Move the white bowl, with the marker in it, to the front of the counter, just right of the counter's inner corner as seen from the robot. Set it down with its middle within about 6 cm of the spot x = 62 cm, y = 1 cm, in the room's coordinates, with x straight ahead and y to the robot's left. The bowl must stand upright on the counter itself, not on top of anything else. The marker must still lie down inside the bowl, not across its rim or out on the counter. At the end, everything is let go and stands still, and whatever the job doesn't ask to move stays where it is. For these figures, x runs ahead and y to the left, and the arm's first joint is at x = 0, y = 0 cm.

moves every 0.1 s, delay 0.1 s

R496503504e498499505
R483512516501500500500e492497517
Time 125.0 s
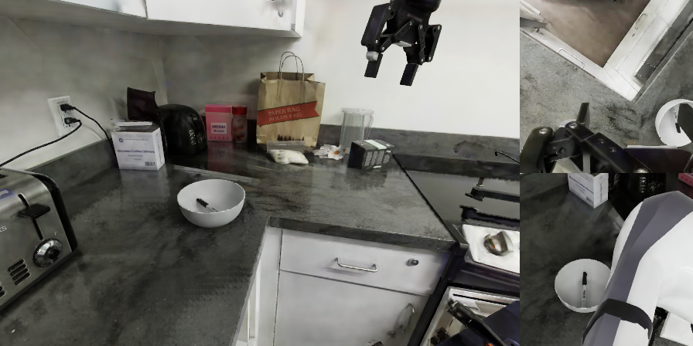C526 R556514368487599491409484461088e602441260

R463526533502500500500e482495536
R440544549503500500500e469495558
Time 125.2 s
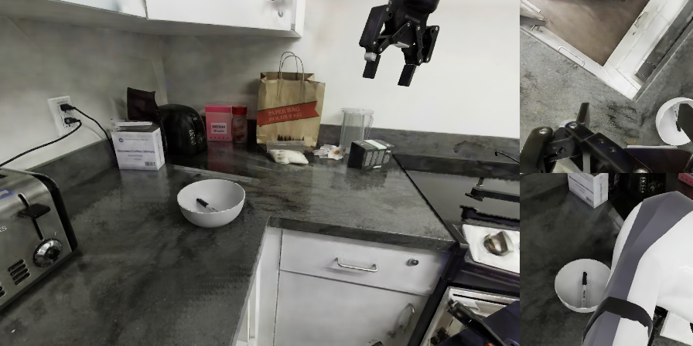C526 R551518373486599494410485460088e601440264

R418563560503501500500e456498577
R402579564502501501500e444505592
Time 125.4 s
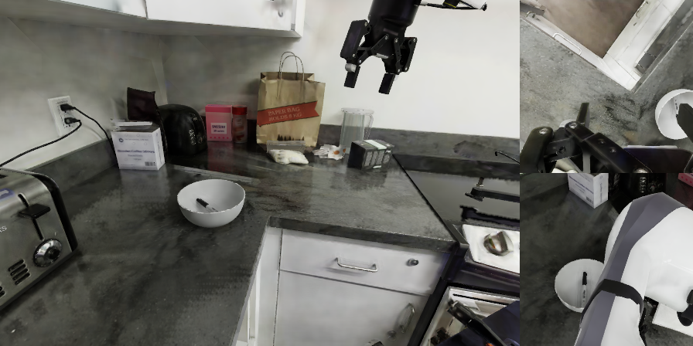C526 R540527381486599497410486459088e595440273

R425561549e455507573
R422570545500502501500e451516575
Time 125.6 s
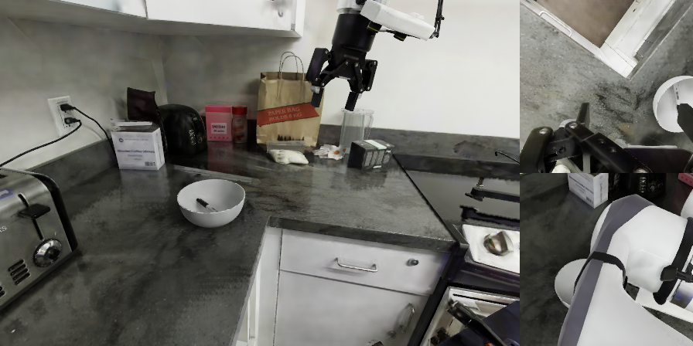C526 R528539387486599498410486458088e588441284

R419575541501503503500e449524573
R411584535502503504500e445532571
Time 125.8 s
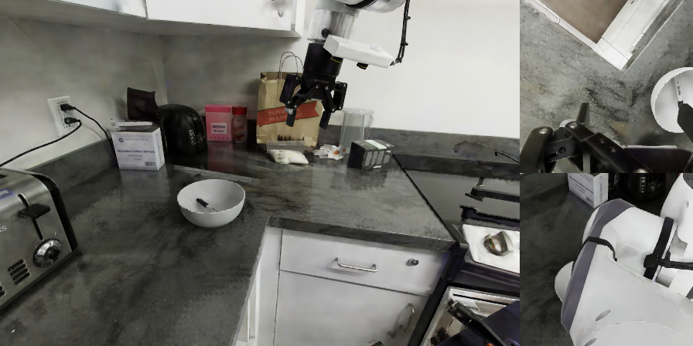C526 R520546391485599499410486458088e583443291

R412589526501503504500e444537567
R425581519500503503500e450538557
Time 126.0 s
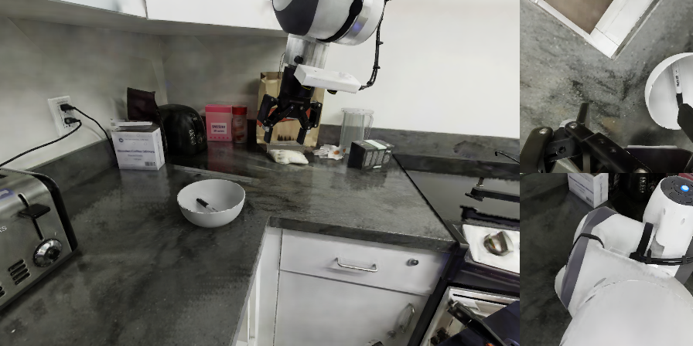C526 R507559394483599501410485458088e576447300

R447558515500503503500e463531541
R469530513500503502500e478520524
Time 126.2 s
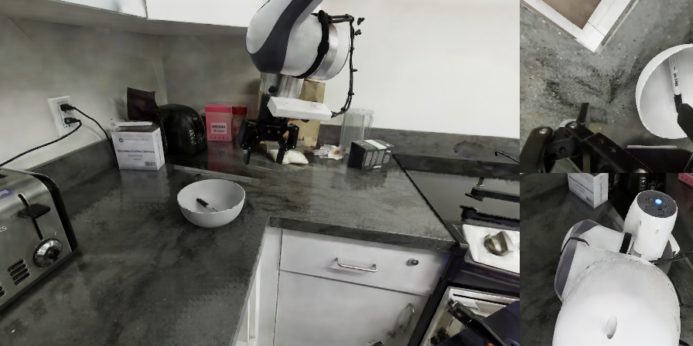C526 R498572395482598501410484459088e569452307

R484508511500503502500
R491495508500503502500
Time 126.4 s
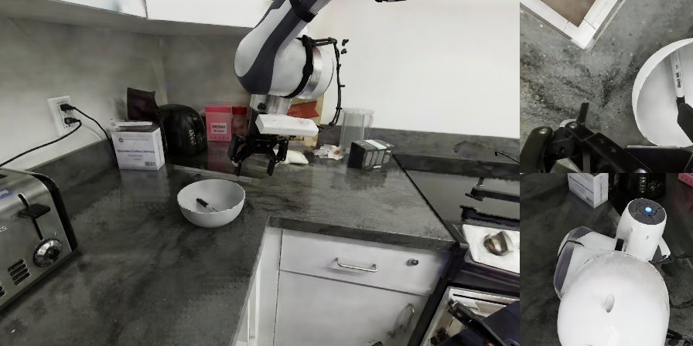C526 R495576396482598501410484459088e567454310

R494492505
R495494503
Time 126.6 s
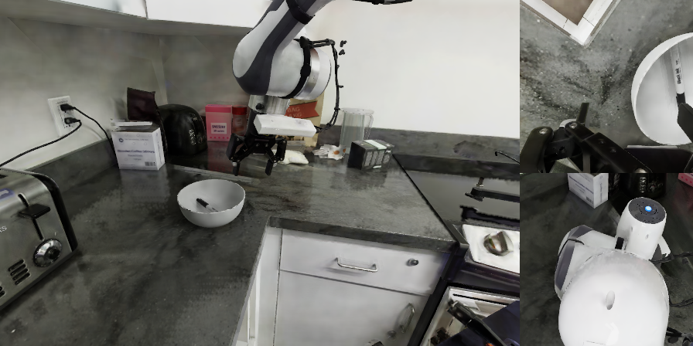C526 R495575397481598501410484459088e566454310

R497496501
R498497501
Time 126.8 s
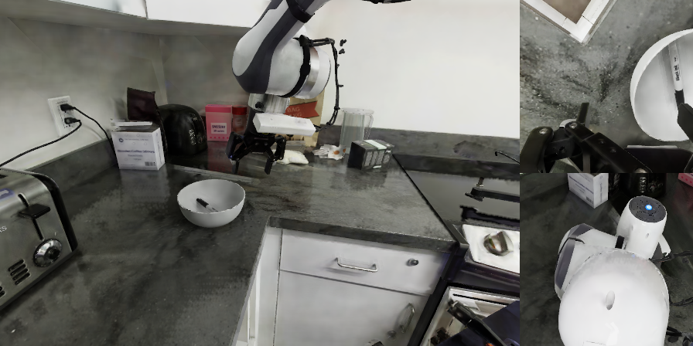C526 R494574398481598502410483460088e566454310

R499498500
hold
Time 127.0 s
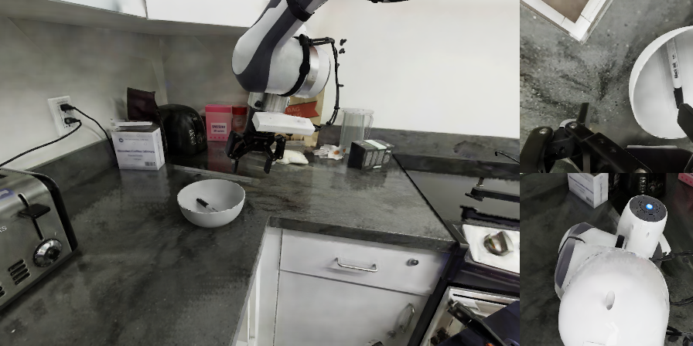C526 R494574398480598502410482461088e566454310

hold
hold
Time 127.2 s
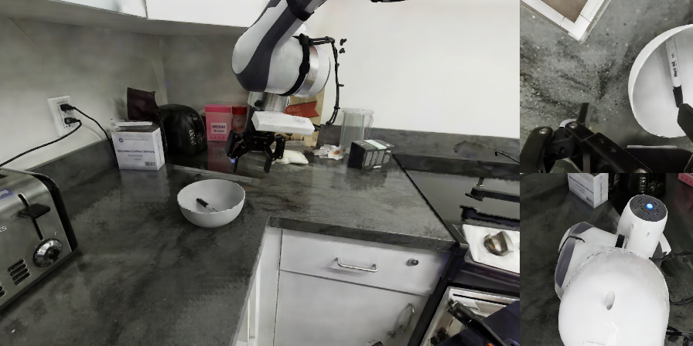C526 R494574398480598502410482461088e566454310

hold
R497508499
R494516500
R491525502499500499488
R489532504500500499488
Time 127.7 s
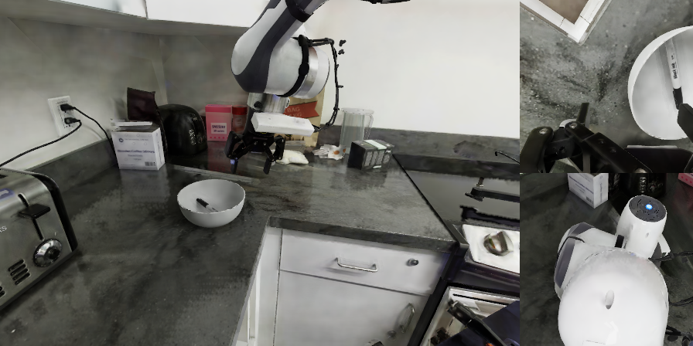C526 R493576397481598500410482461085e565455311

R487535506501500500473
R487536508502500500482
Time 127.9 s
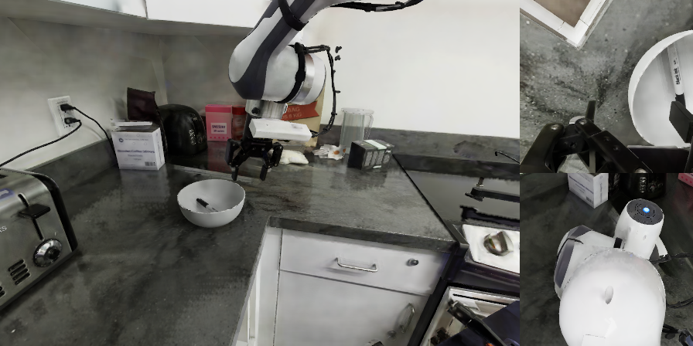C526 R492582397482598500409483461070e563458313

R488532508502500501473
R489527508502500501483
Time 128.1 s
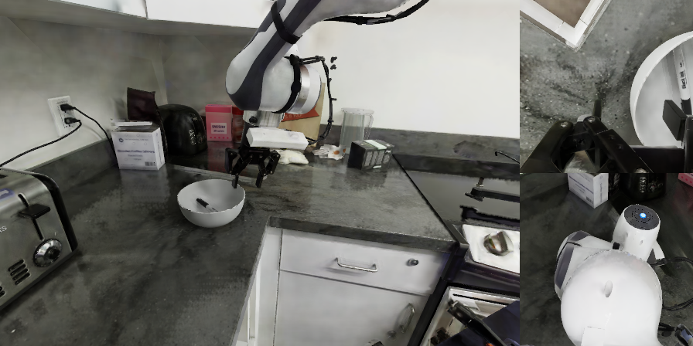C526 R491585397482598500409483461054e562459315

R491519507502500501491
R492513507
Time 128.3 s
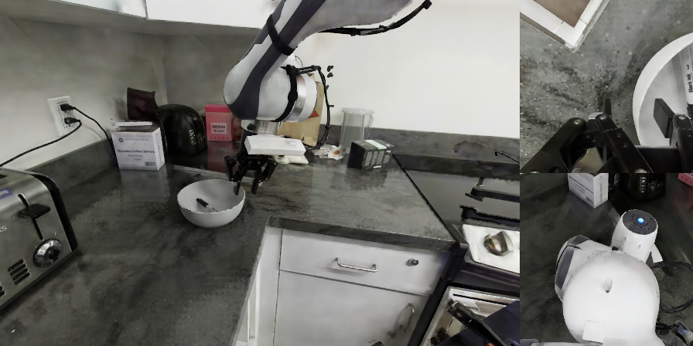C526 R491589397482598500409483461047e561461316

R493508506502500501460
R494505505502500501460
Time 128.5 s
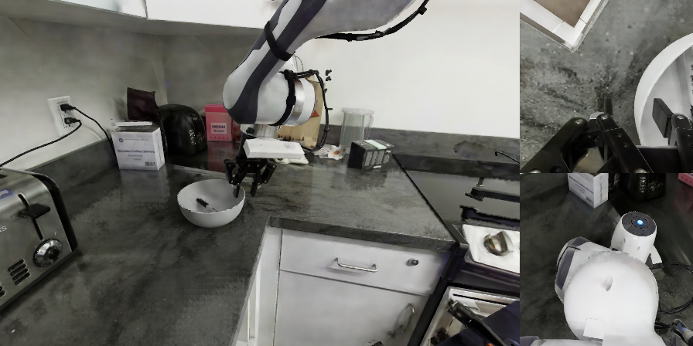C526 R490590398482598500409483461042e560462317

R494503504502500501460
R495503504502500501468
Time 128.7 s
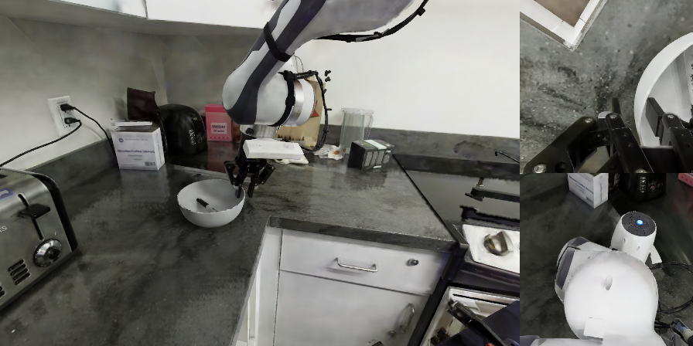C526 R490590398482598500409483461022e560462317

R495504504501500501478
R496504504501500501488
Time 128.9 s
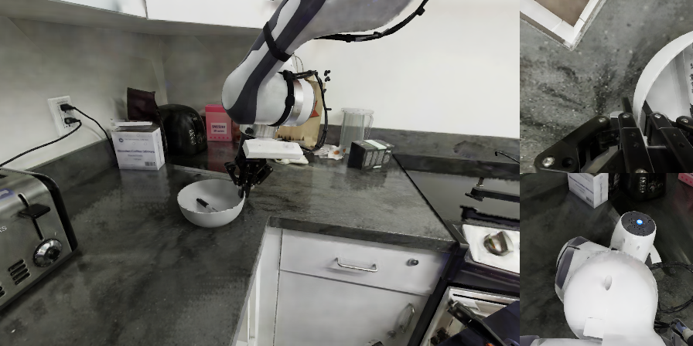C526 R490589398482598500409483461004e560462317

R497504503
R497504503
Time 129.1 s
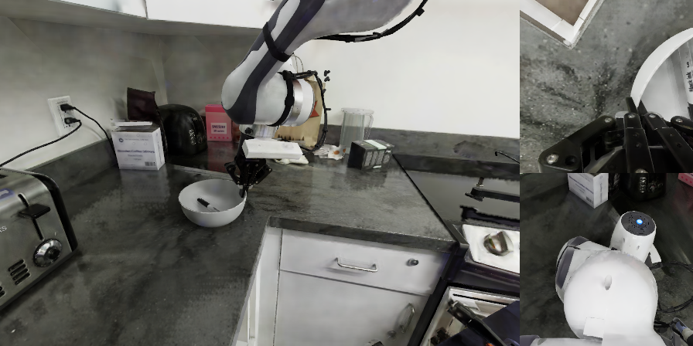C526 R489589398482598500409483461004e560462317

R498504502
R499504501
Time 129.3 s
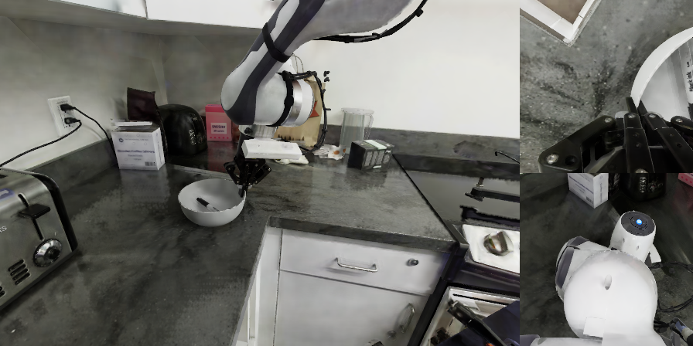C526 R489589399481598501409483461004e560462317

R500504500
R501504499
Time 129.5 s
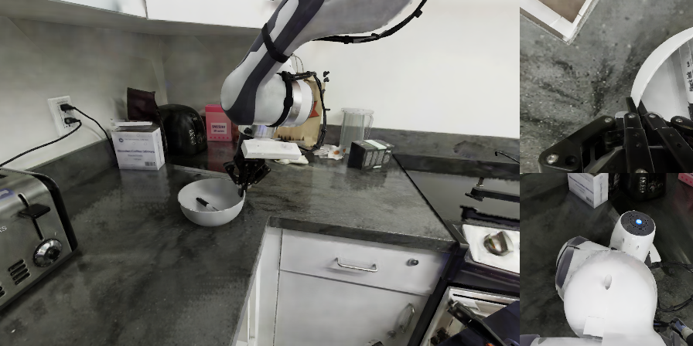C526 R488589399481598501409483461004e560462317

R501504499
R501499499
R501495499
R501486499
R501478499
R501471499
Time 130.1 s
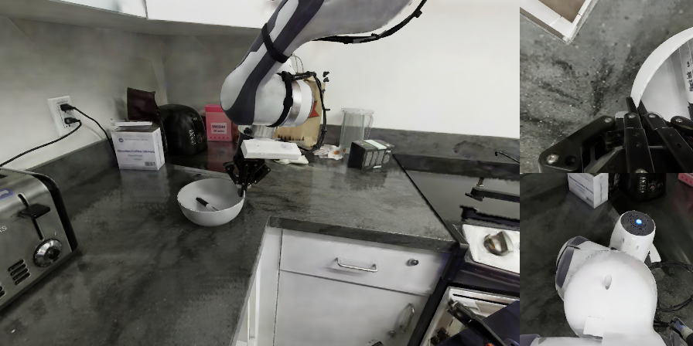C526 R488589399481598501409483461003e560462317

R502465498
R504469495
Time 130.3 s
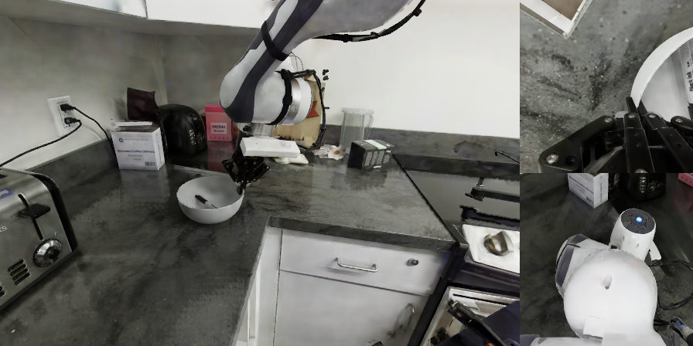C526 R487587400480598502410483461003e560462317

R506474493
R507480493
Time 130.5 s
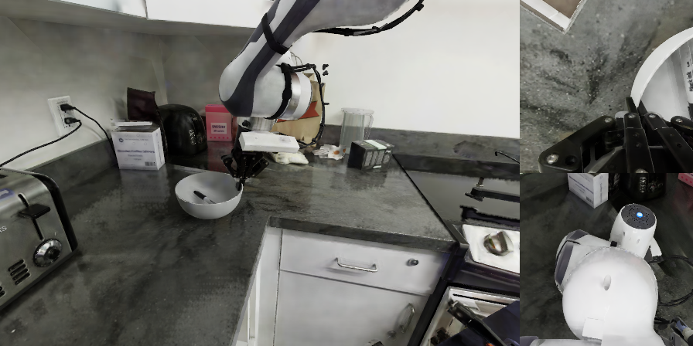C526 R487584400480598502410482461003e560461316

R508484493
R508486493
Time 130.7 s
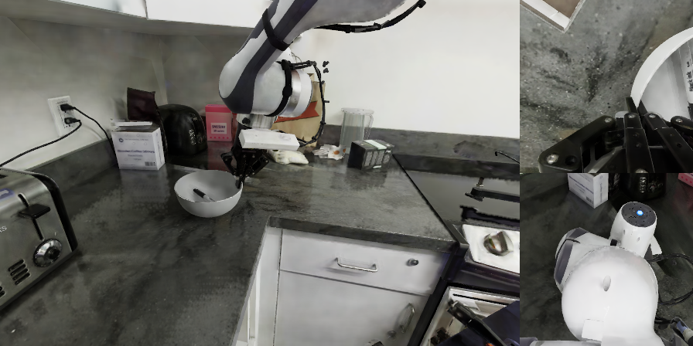C526 R487584400480598502410482461003e560461316

R508486493
R508486494
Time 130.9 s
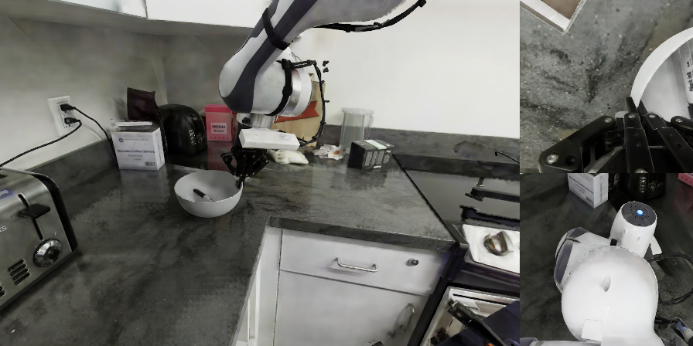C526 R487583400480598501410482461003e561460316

R507489496
R507494497
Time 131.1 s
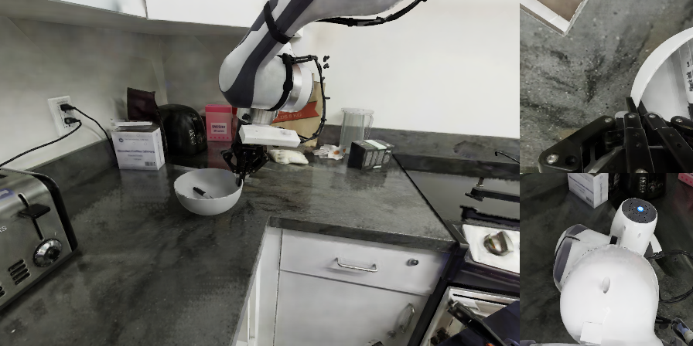C526 R488580399480598500410482461003e562459314

R506500498
R504503499
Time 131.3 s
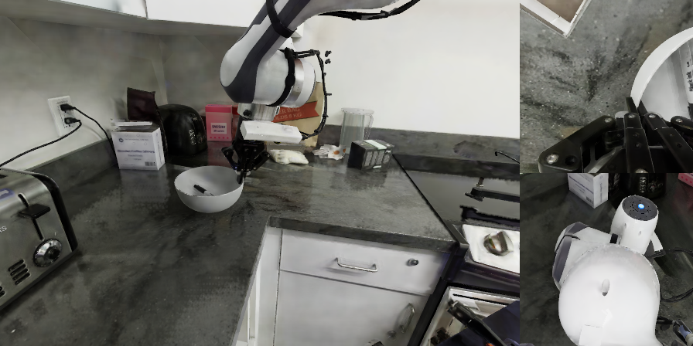C526 R488579399481598500410482461003e562459314

R501504500
R499503501
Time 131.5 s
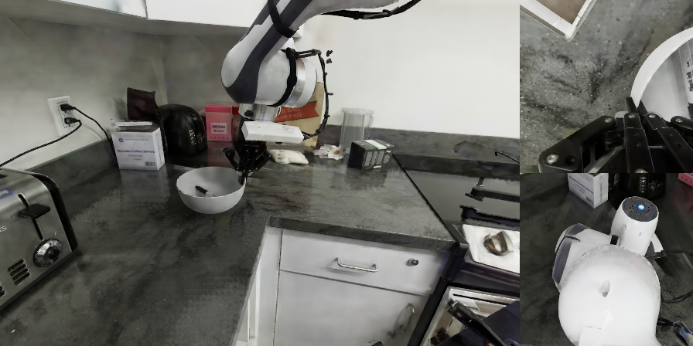C526 R489580398482598500409483461003e562458314

R498501502
R498501503
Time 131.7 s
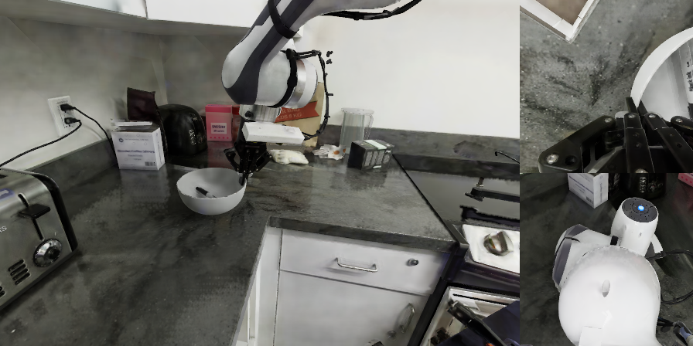C526 R489580398482598500409483461003e562458314

R498501503
R498501503
R498501503
R498501503
R498501503
R498501502
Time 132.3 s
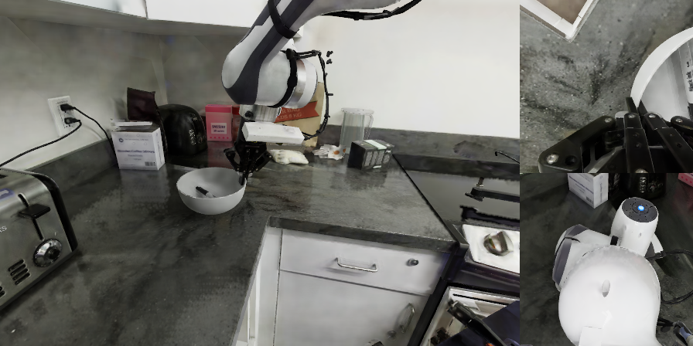C526 R489580398481598501409483461003e562458314

R498501501
R498501501
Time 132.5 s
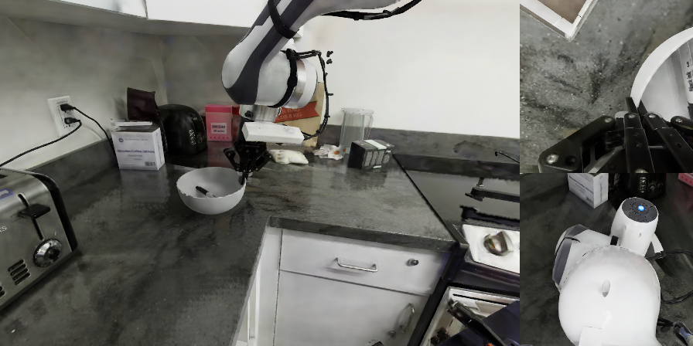C526 R489580399481598501409483461003e562458314

R498501501
R499501501
R499501501
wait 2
R509499504
R521498508
R534497512
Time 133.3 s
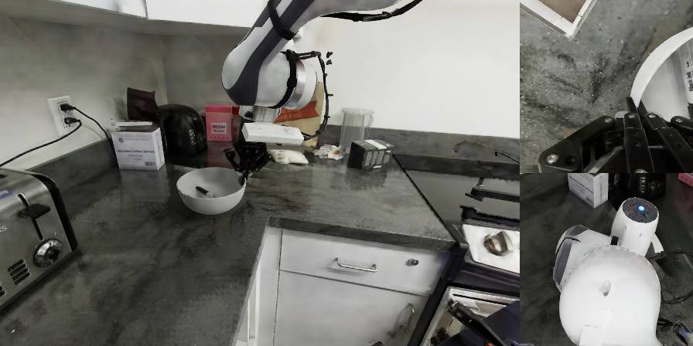C526 R490580399481598501409483462003e563459314

R544496514
R547496512
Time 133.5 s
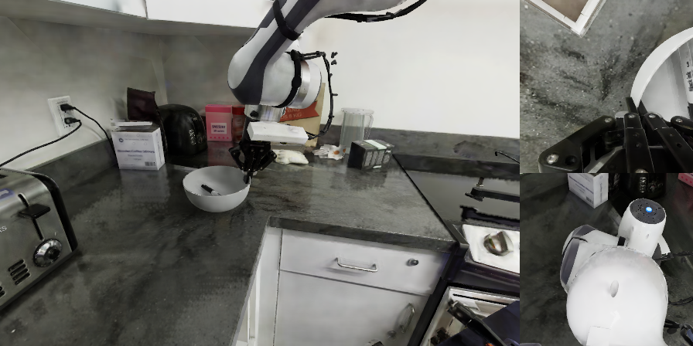C526 R497581404482598502409484463003e565459316

R550495509
R550493505499497501497
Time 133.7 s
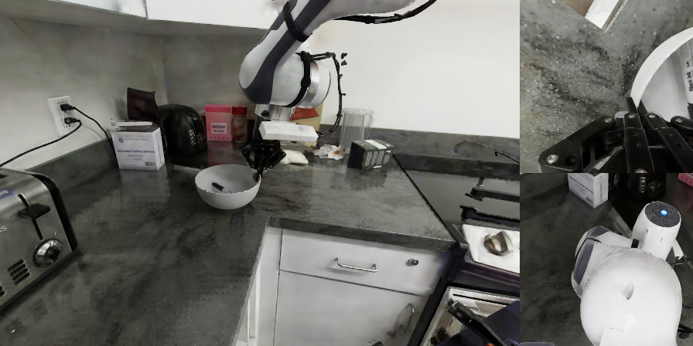C526 R502581407482598502408484463003e566458317

R547492502499497501497
R547492501499497502497
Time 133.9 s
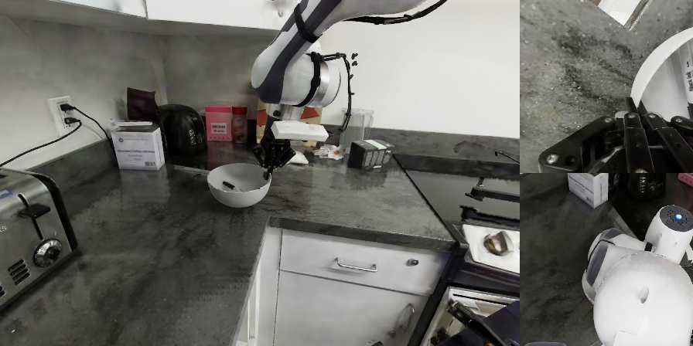C526 R509581410483598503408485463003e568458317

R546492501498497502497
R544493500498498502497
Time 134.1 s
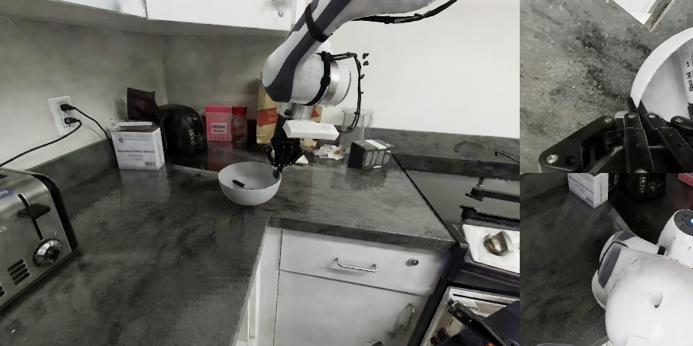C526 R516581413483598503408485462003e571457317

R545495501498498502497
R546496500498497502497
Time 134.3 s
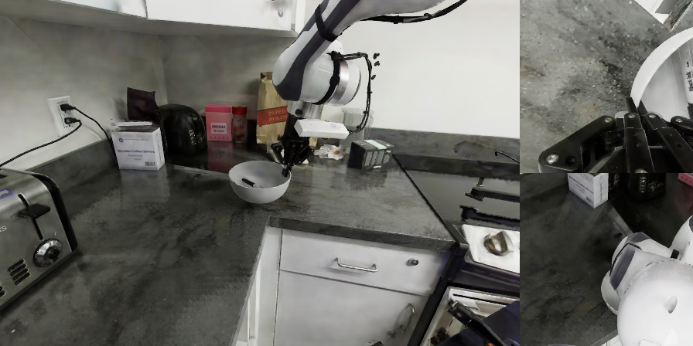C526 R522581415483598504408485463003e572457318

R544497499498497502497
R544500500497497503497
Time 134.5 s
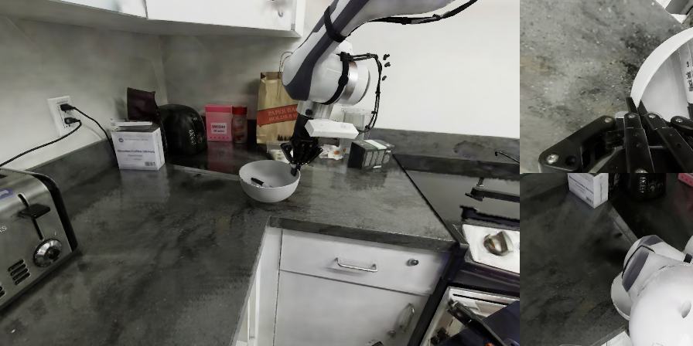C526 R531582418483599504408486463003e575457319

R541503499497498503497
R536504499498498503497
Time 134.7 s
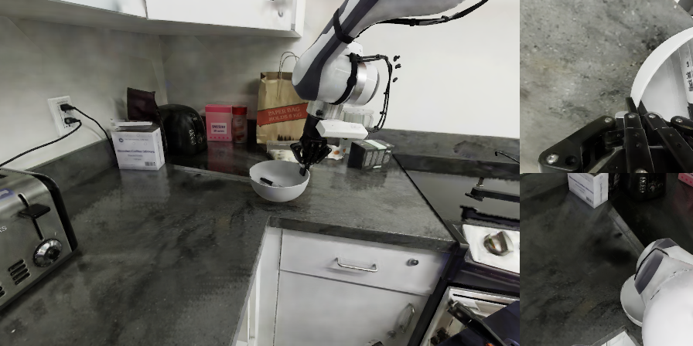C526 R536582419483598503408485463003e576457319

R527504497498497502497
R519508496498497502497
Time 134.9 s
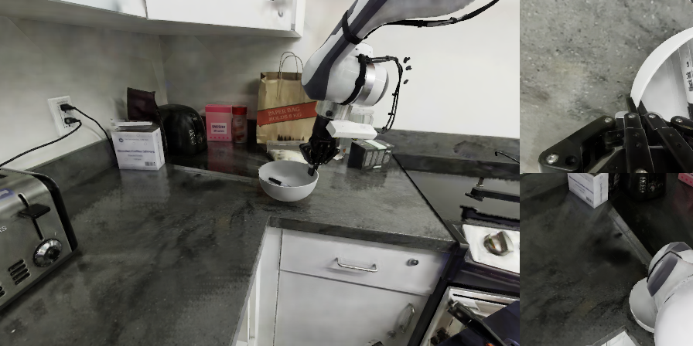C526 R542583420483598503408485463003e578457320

R513510495498497502497
R510512495498498503497
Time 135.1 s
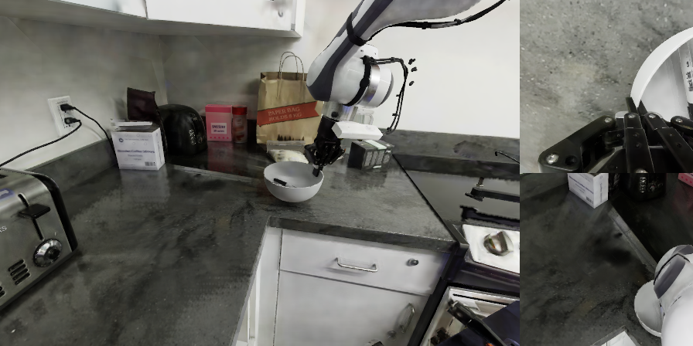C526 R544584421483599503408486462003e578458321

R509511496498498503497
R508509498499498503497
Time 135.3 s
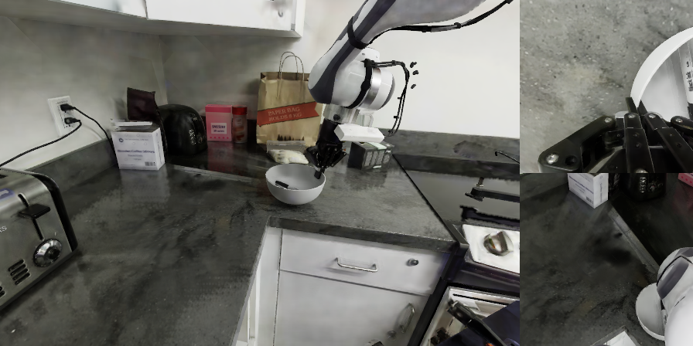C526 R545586420483599502409485463003e579458322

R506506498500498502497
R503505499500498502497
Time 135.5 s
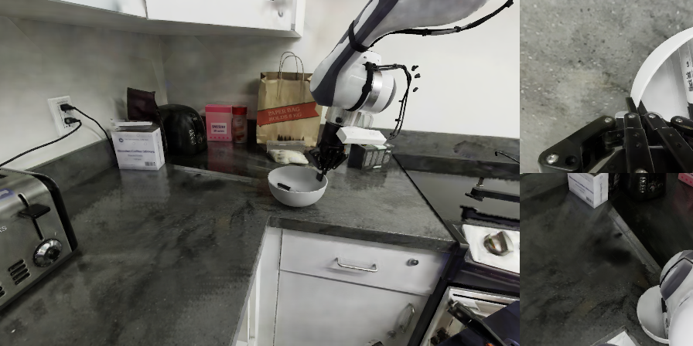C526 R547588420483599501409485462003e579459322

R502506499500498503497
R501508499500498503497
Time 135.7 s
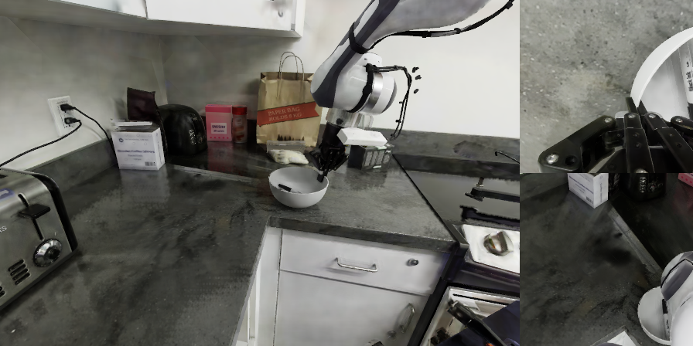C526 R547588420483599501409485462003e579459323

R501507500500498503497
R501505500
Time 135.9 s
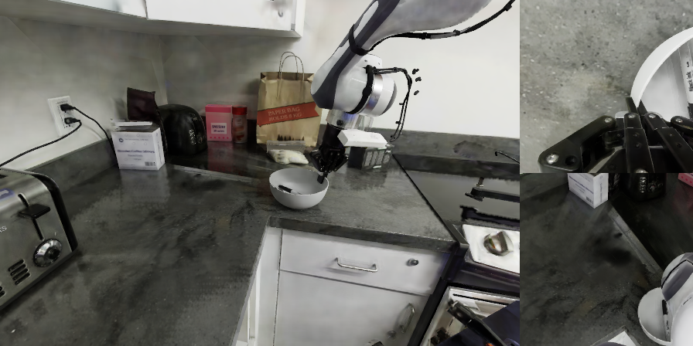C526 R547589420483598501409484462003e579459323

R500505499
R500505499
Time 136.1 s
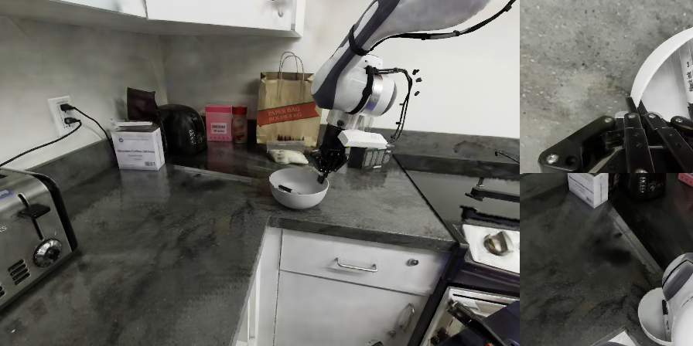C526 R547589420482598501409484462003e579459323

R500505499
R500504499
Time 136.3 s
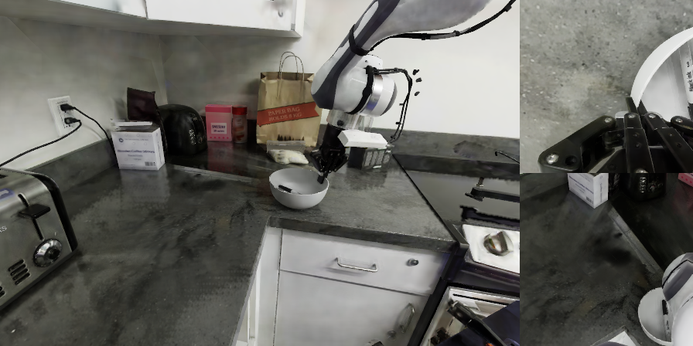C526 R547589420482598501409484462003e579459323

R500504499
R500504499
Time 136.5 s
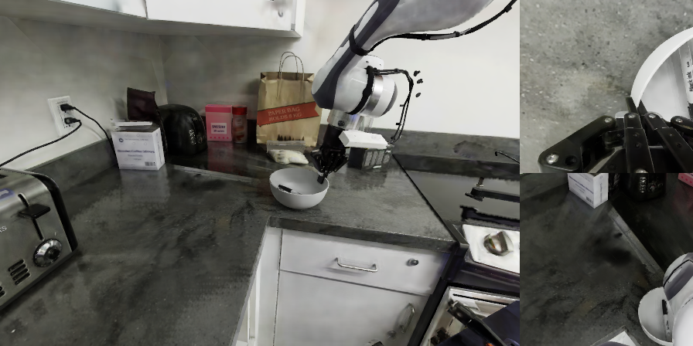C526 R547589421481598501409483461003e579459323

R500504499
R500503499
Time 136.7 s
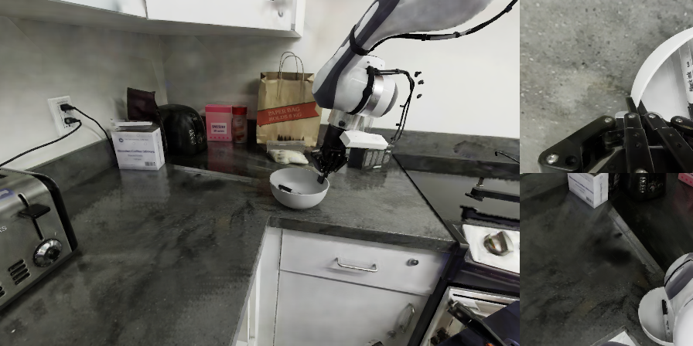C526 R547589421480598501410482461003e579459323

R500503498
R500503498500500499527
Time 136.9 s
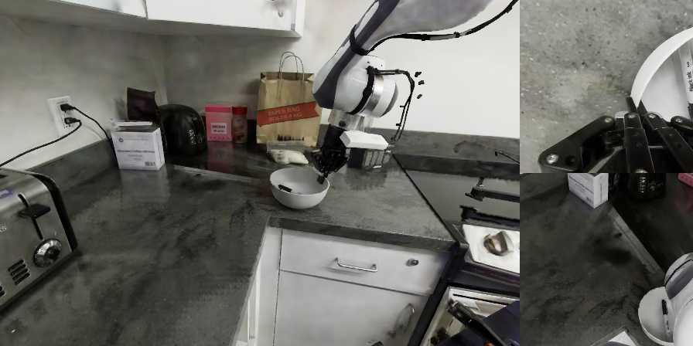C526 R547589421480598501410482461003e579459323

R500503498500500499527
R500503498500500499524
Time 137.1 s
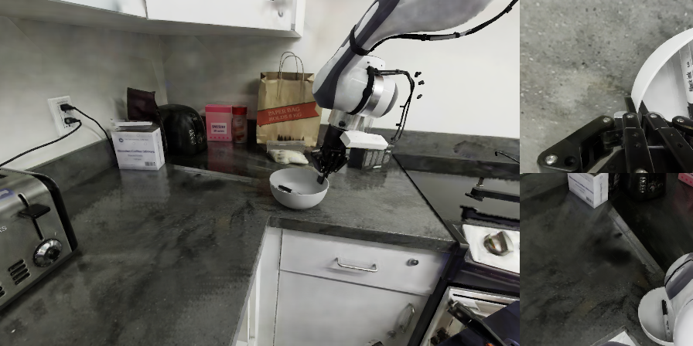C526 R547591420481598501410482461020e579460324

R500499499500500500515
R499494500501500500505
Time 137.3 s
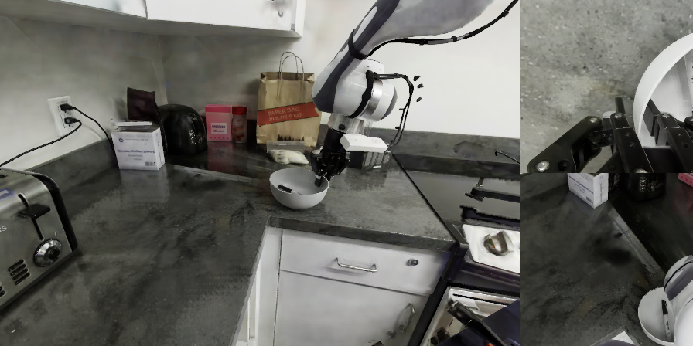C526 R548592420481598500410482461030e579460324

R499492500
R499492500
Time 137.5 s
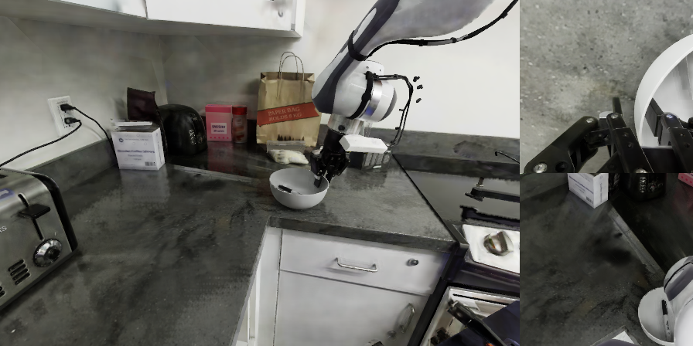C526 R548592421481598501410483461030e579460324

R499493499
R500494498
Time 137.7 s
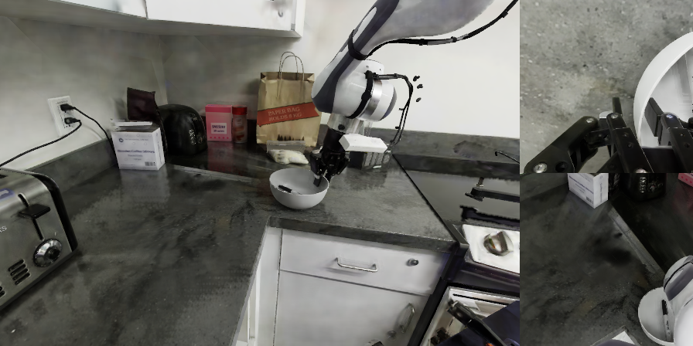C526 R547591421481598501410483461030e579460324

R500496497
R501499496
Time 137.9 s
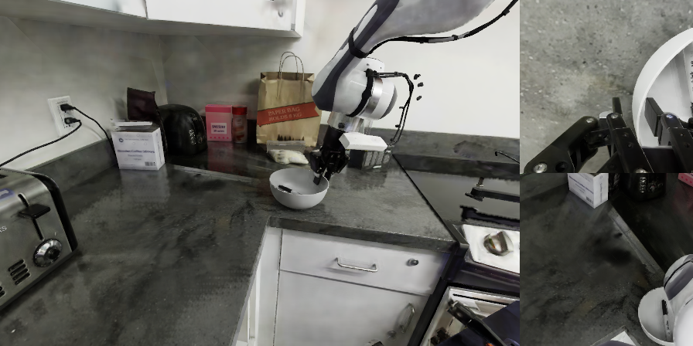C526 R547590421480598502410483461030e579460324

R501501495
R503490496499500499525
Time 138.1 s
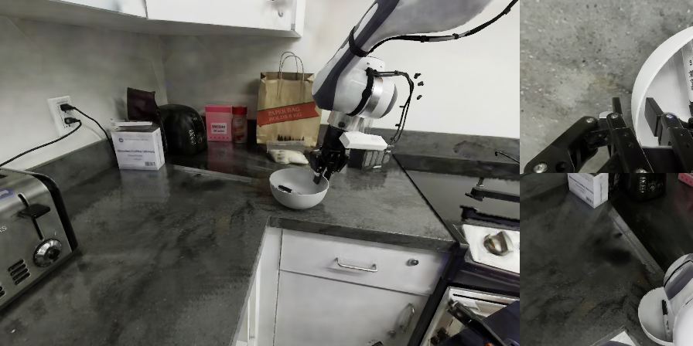C526 R547590421480598502410483461030e579460323

R505478497499500499525
R508459498499500499539
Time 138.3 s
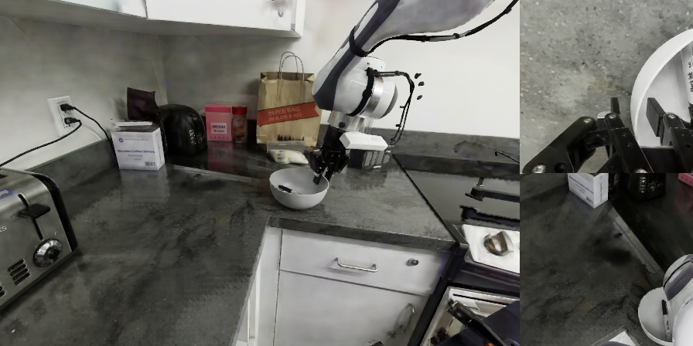C526 R547588421480598502410482460047e579458322

R513444497499500499529
R515439497499501499536
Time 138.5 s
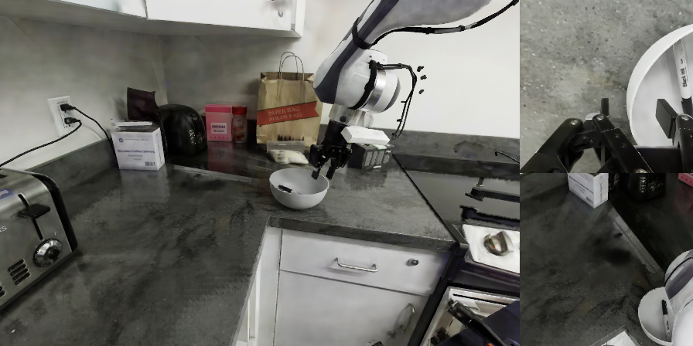C526 R548582421480598502410482460061e580456320

R515441497499502499527
R512461497499502499517
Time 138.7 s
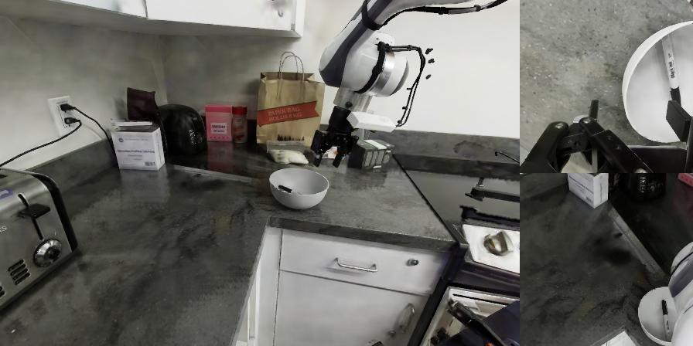C526 R550572421479598502411482459079e582453315

R508480498498502498508
R506496499498502498500
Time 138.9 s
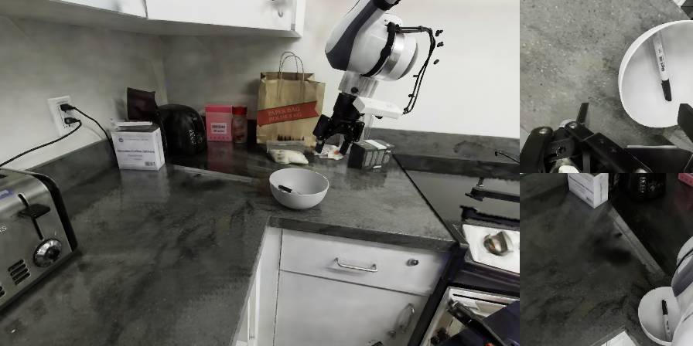C526 R550566420479598502411482459088e583451312

R505504499498502498500
R505505500498502498500
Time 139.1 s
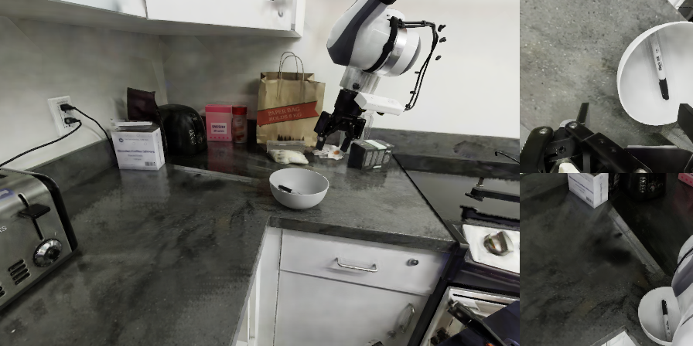C526 R551566419479598502411482459088e583451312

R505504501498502498500
R504503503
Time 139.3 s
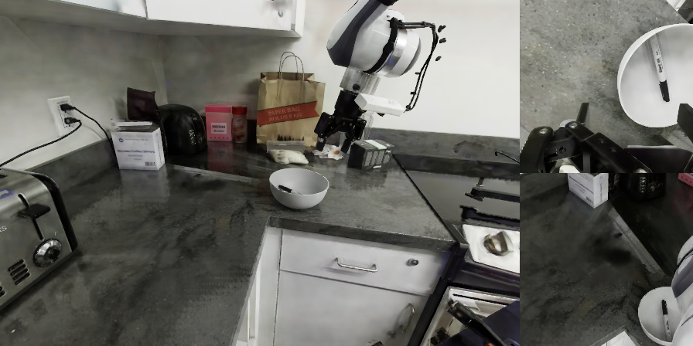C526 R551567419480598501410482460088e583451312

R503502503
R501502504
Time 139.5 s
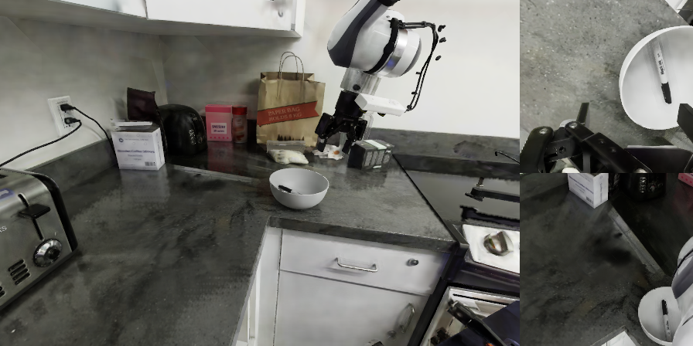C526 R552567419480598501410482461088e583451312

R500501504
R499500504
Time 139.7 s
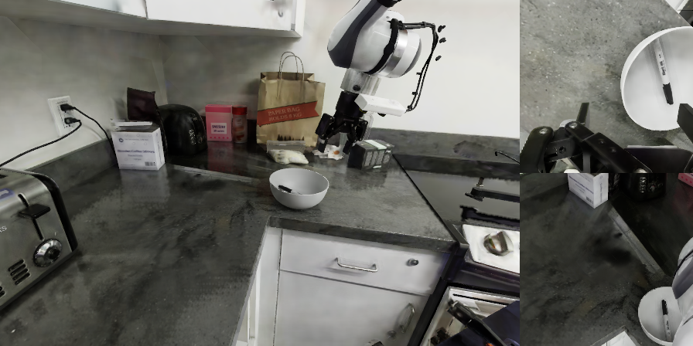C526 R552567419481598501410482461088e583451312

R499500504
R499500502
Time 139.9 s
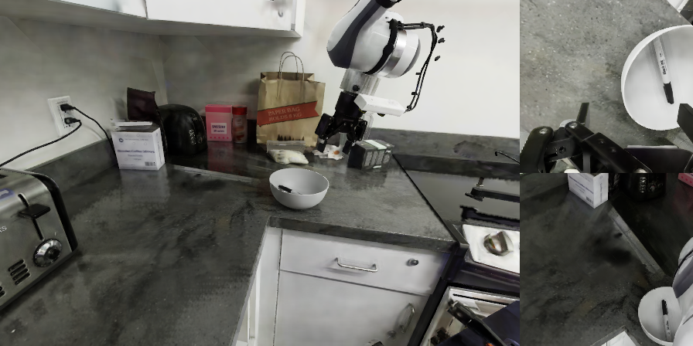C526 R552567420481598501410482461088e583451313

hold
hold
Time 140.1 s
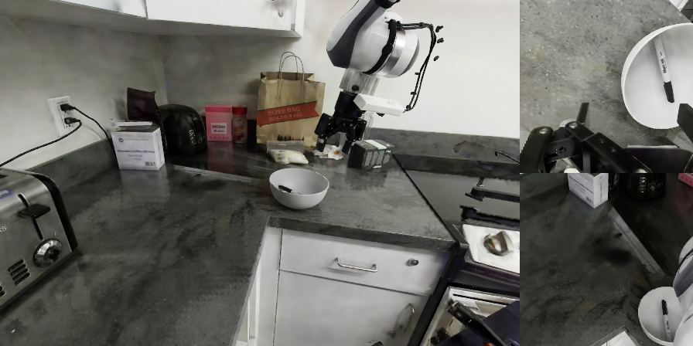C526 R552568420481598501410482461088e583452313

hold
hold
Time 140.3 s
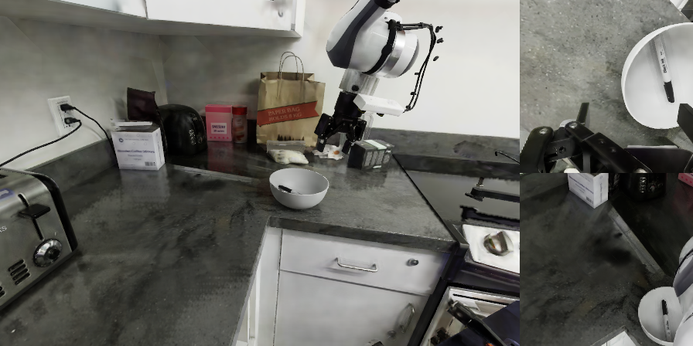C526 R552568420481598501410482461088e583452313

hold
hold
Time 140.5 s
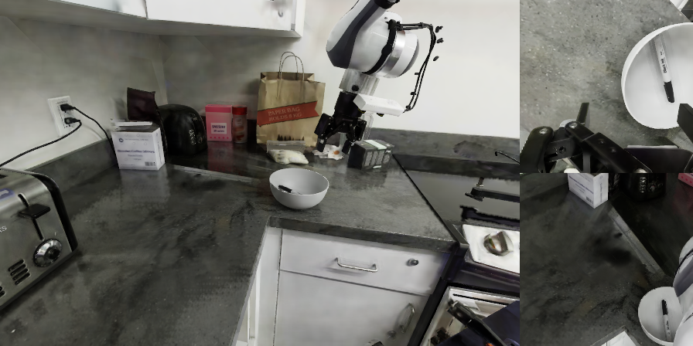C526 R552568420481598501410482461088e583452313

hold
hold
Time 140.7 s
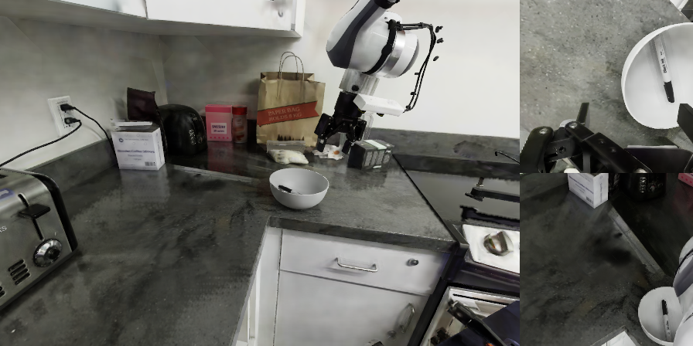C526 R552568420481598501410482461088e583452313

hold
hold
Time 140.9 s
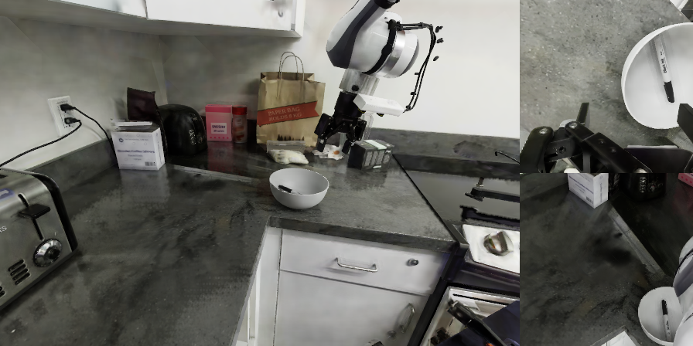C526 R552568420481598501410482461088e583452313

hold
hold
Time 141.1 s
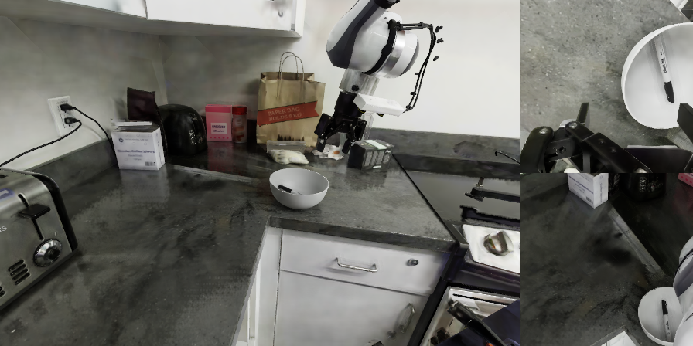C526 R552568420481598501410482461088e583452313

hold
hold
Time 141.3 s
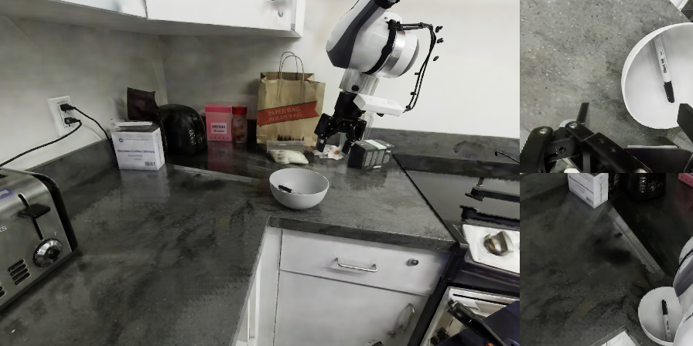C526 R552568420481598501410482461088e583452313

done
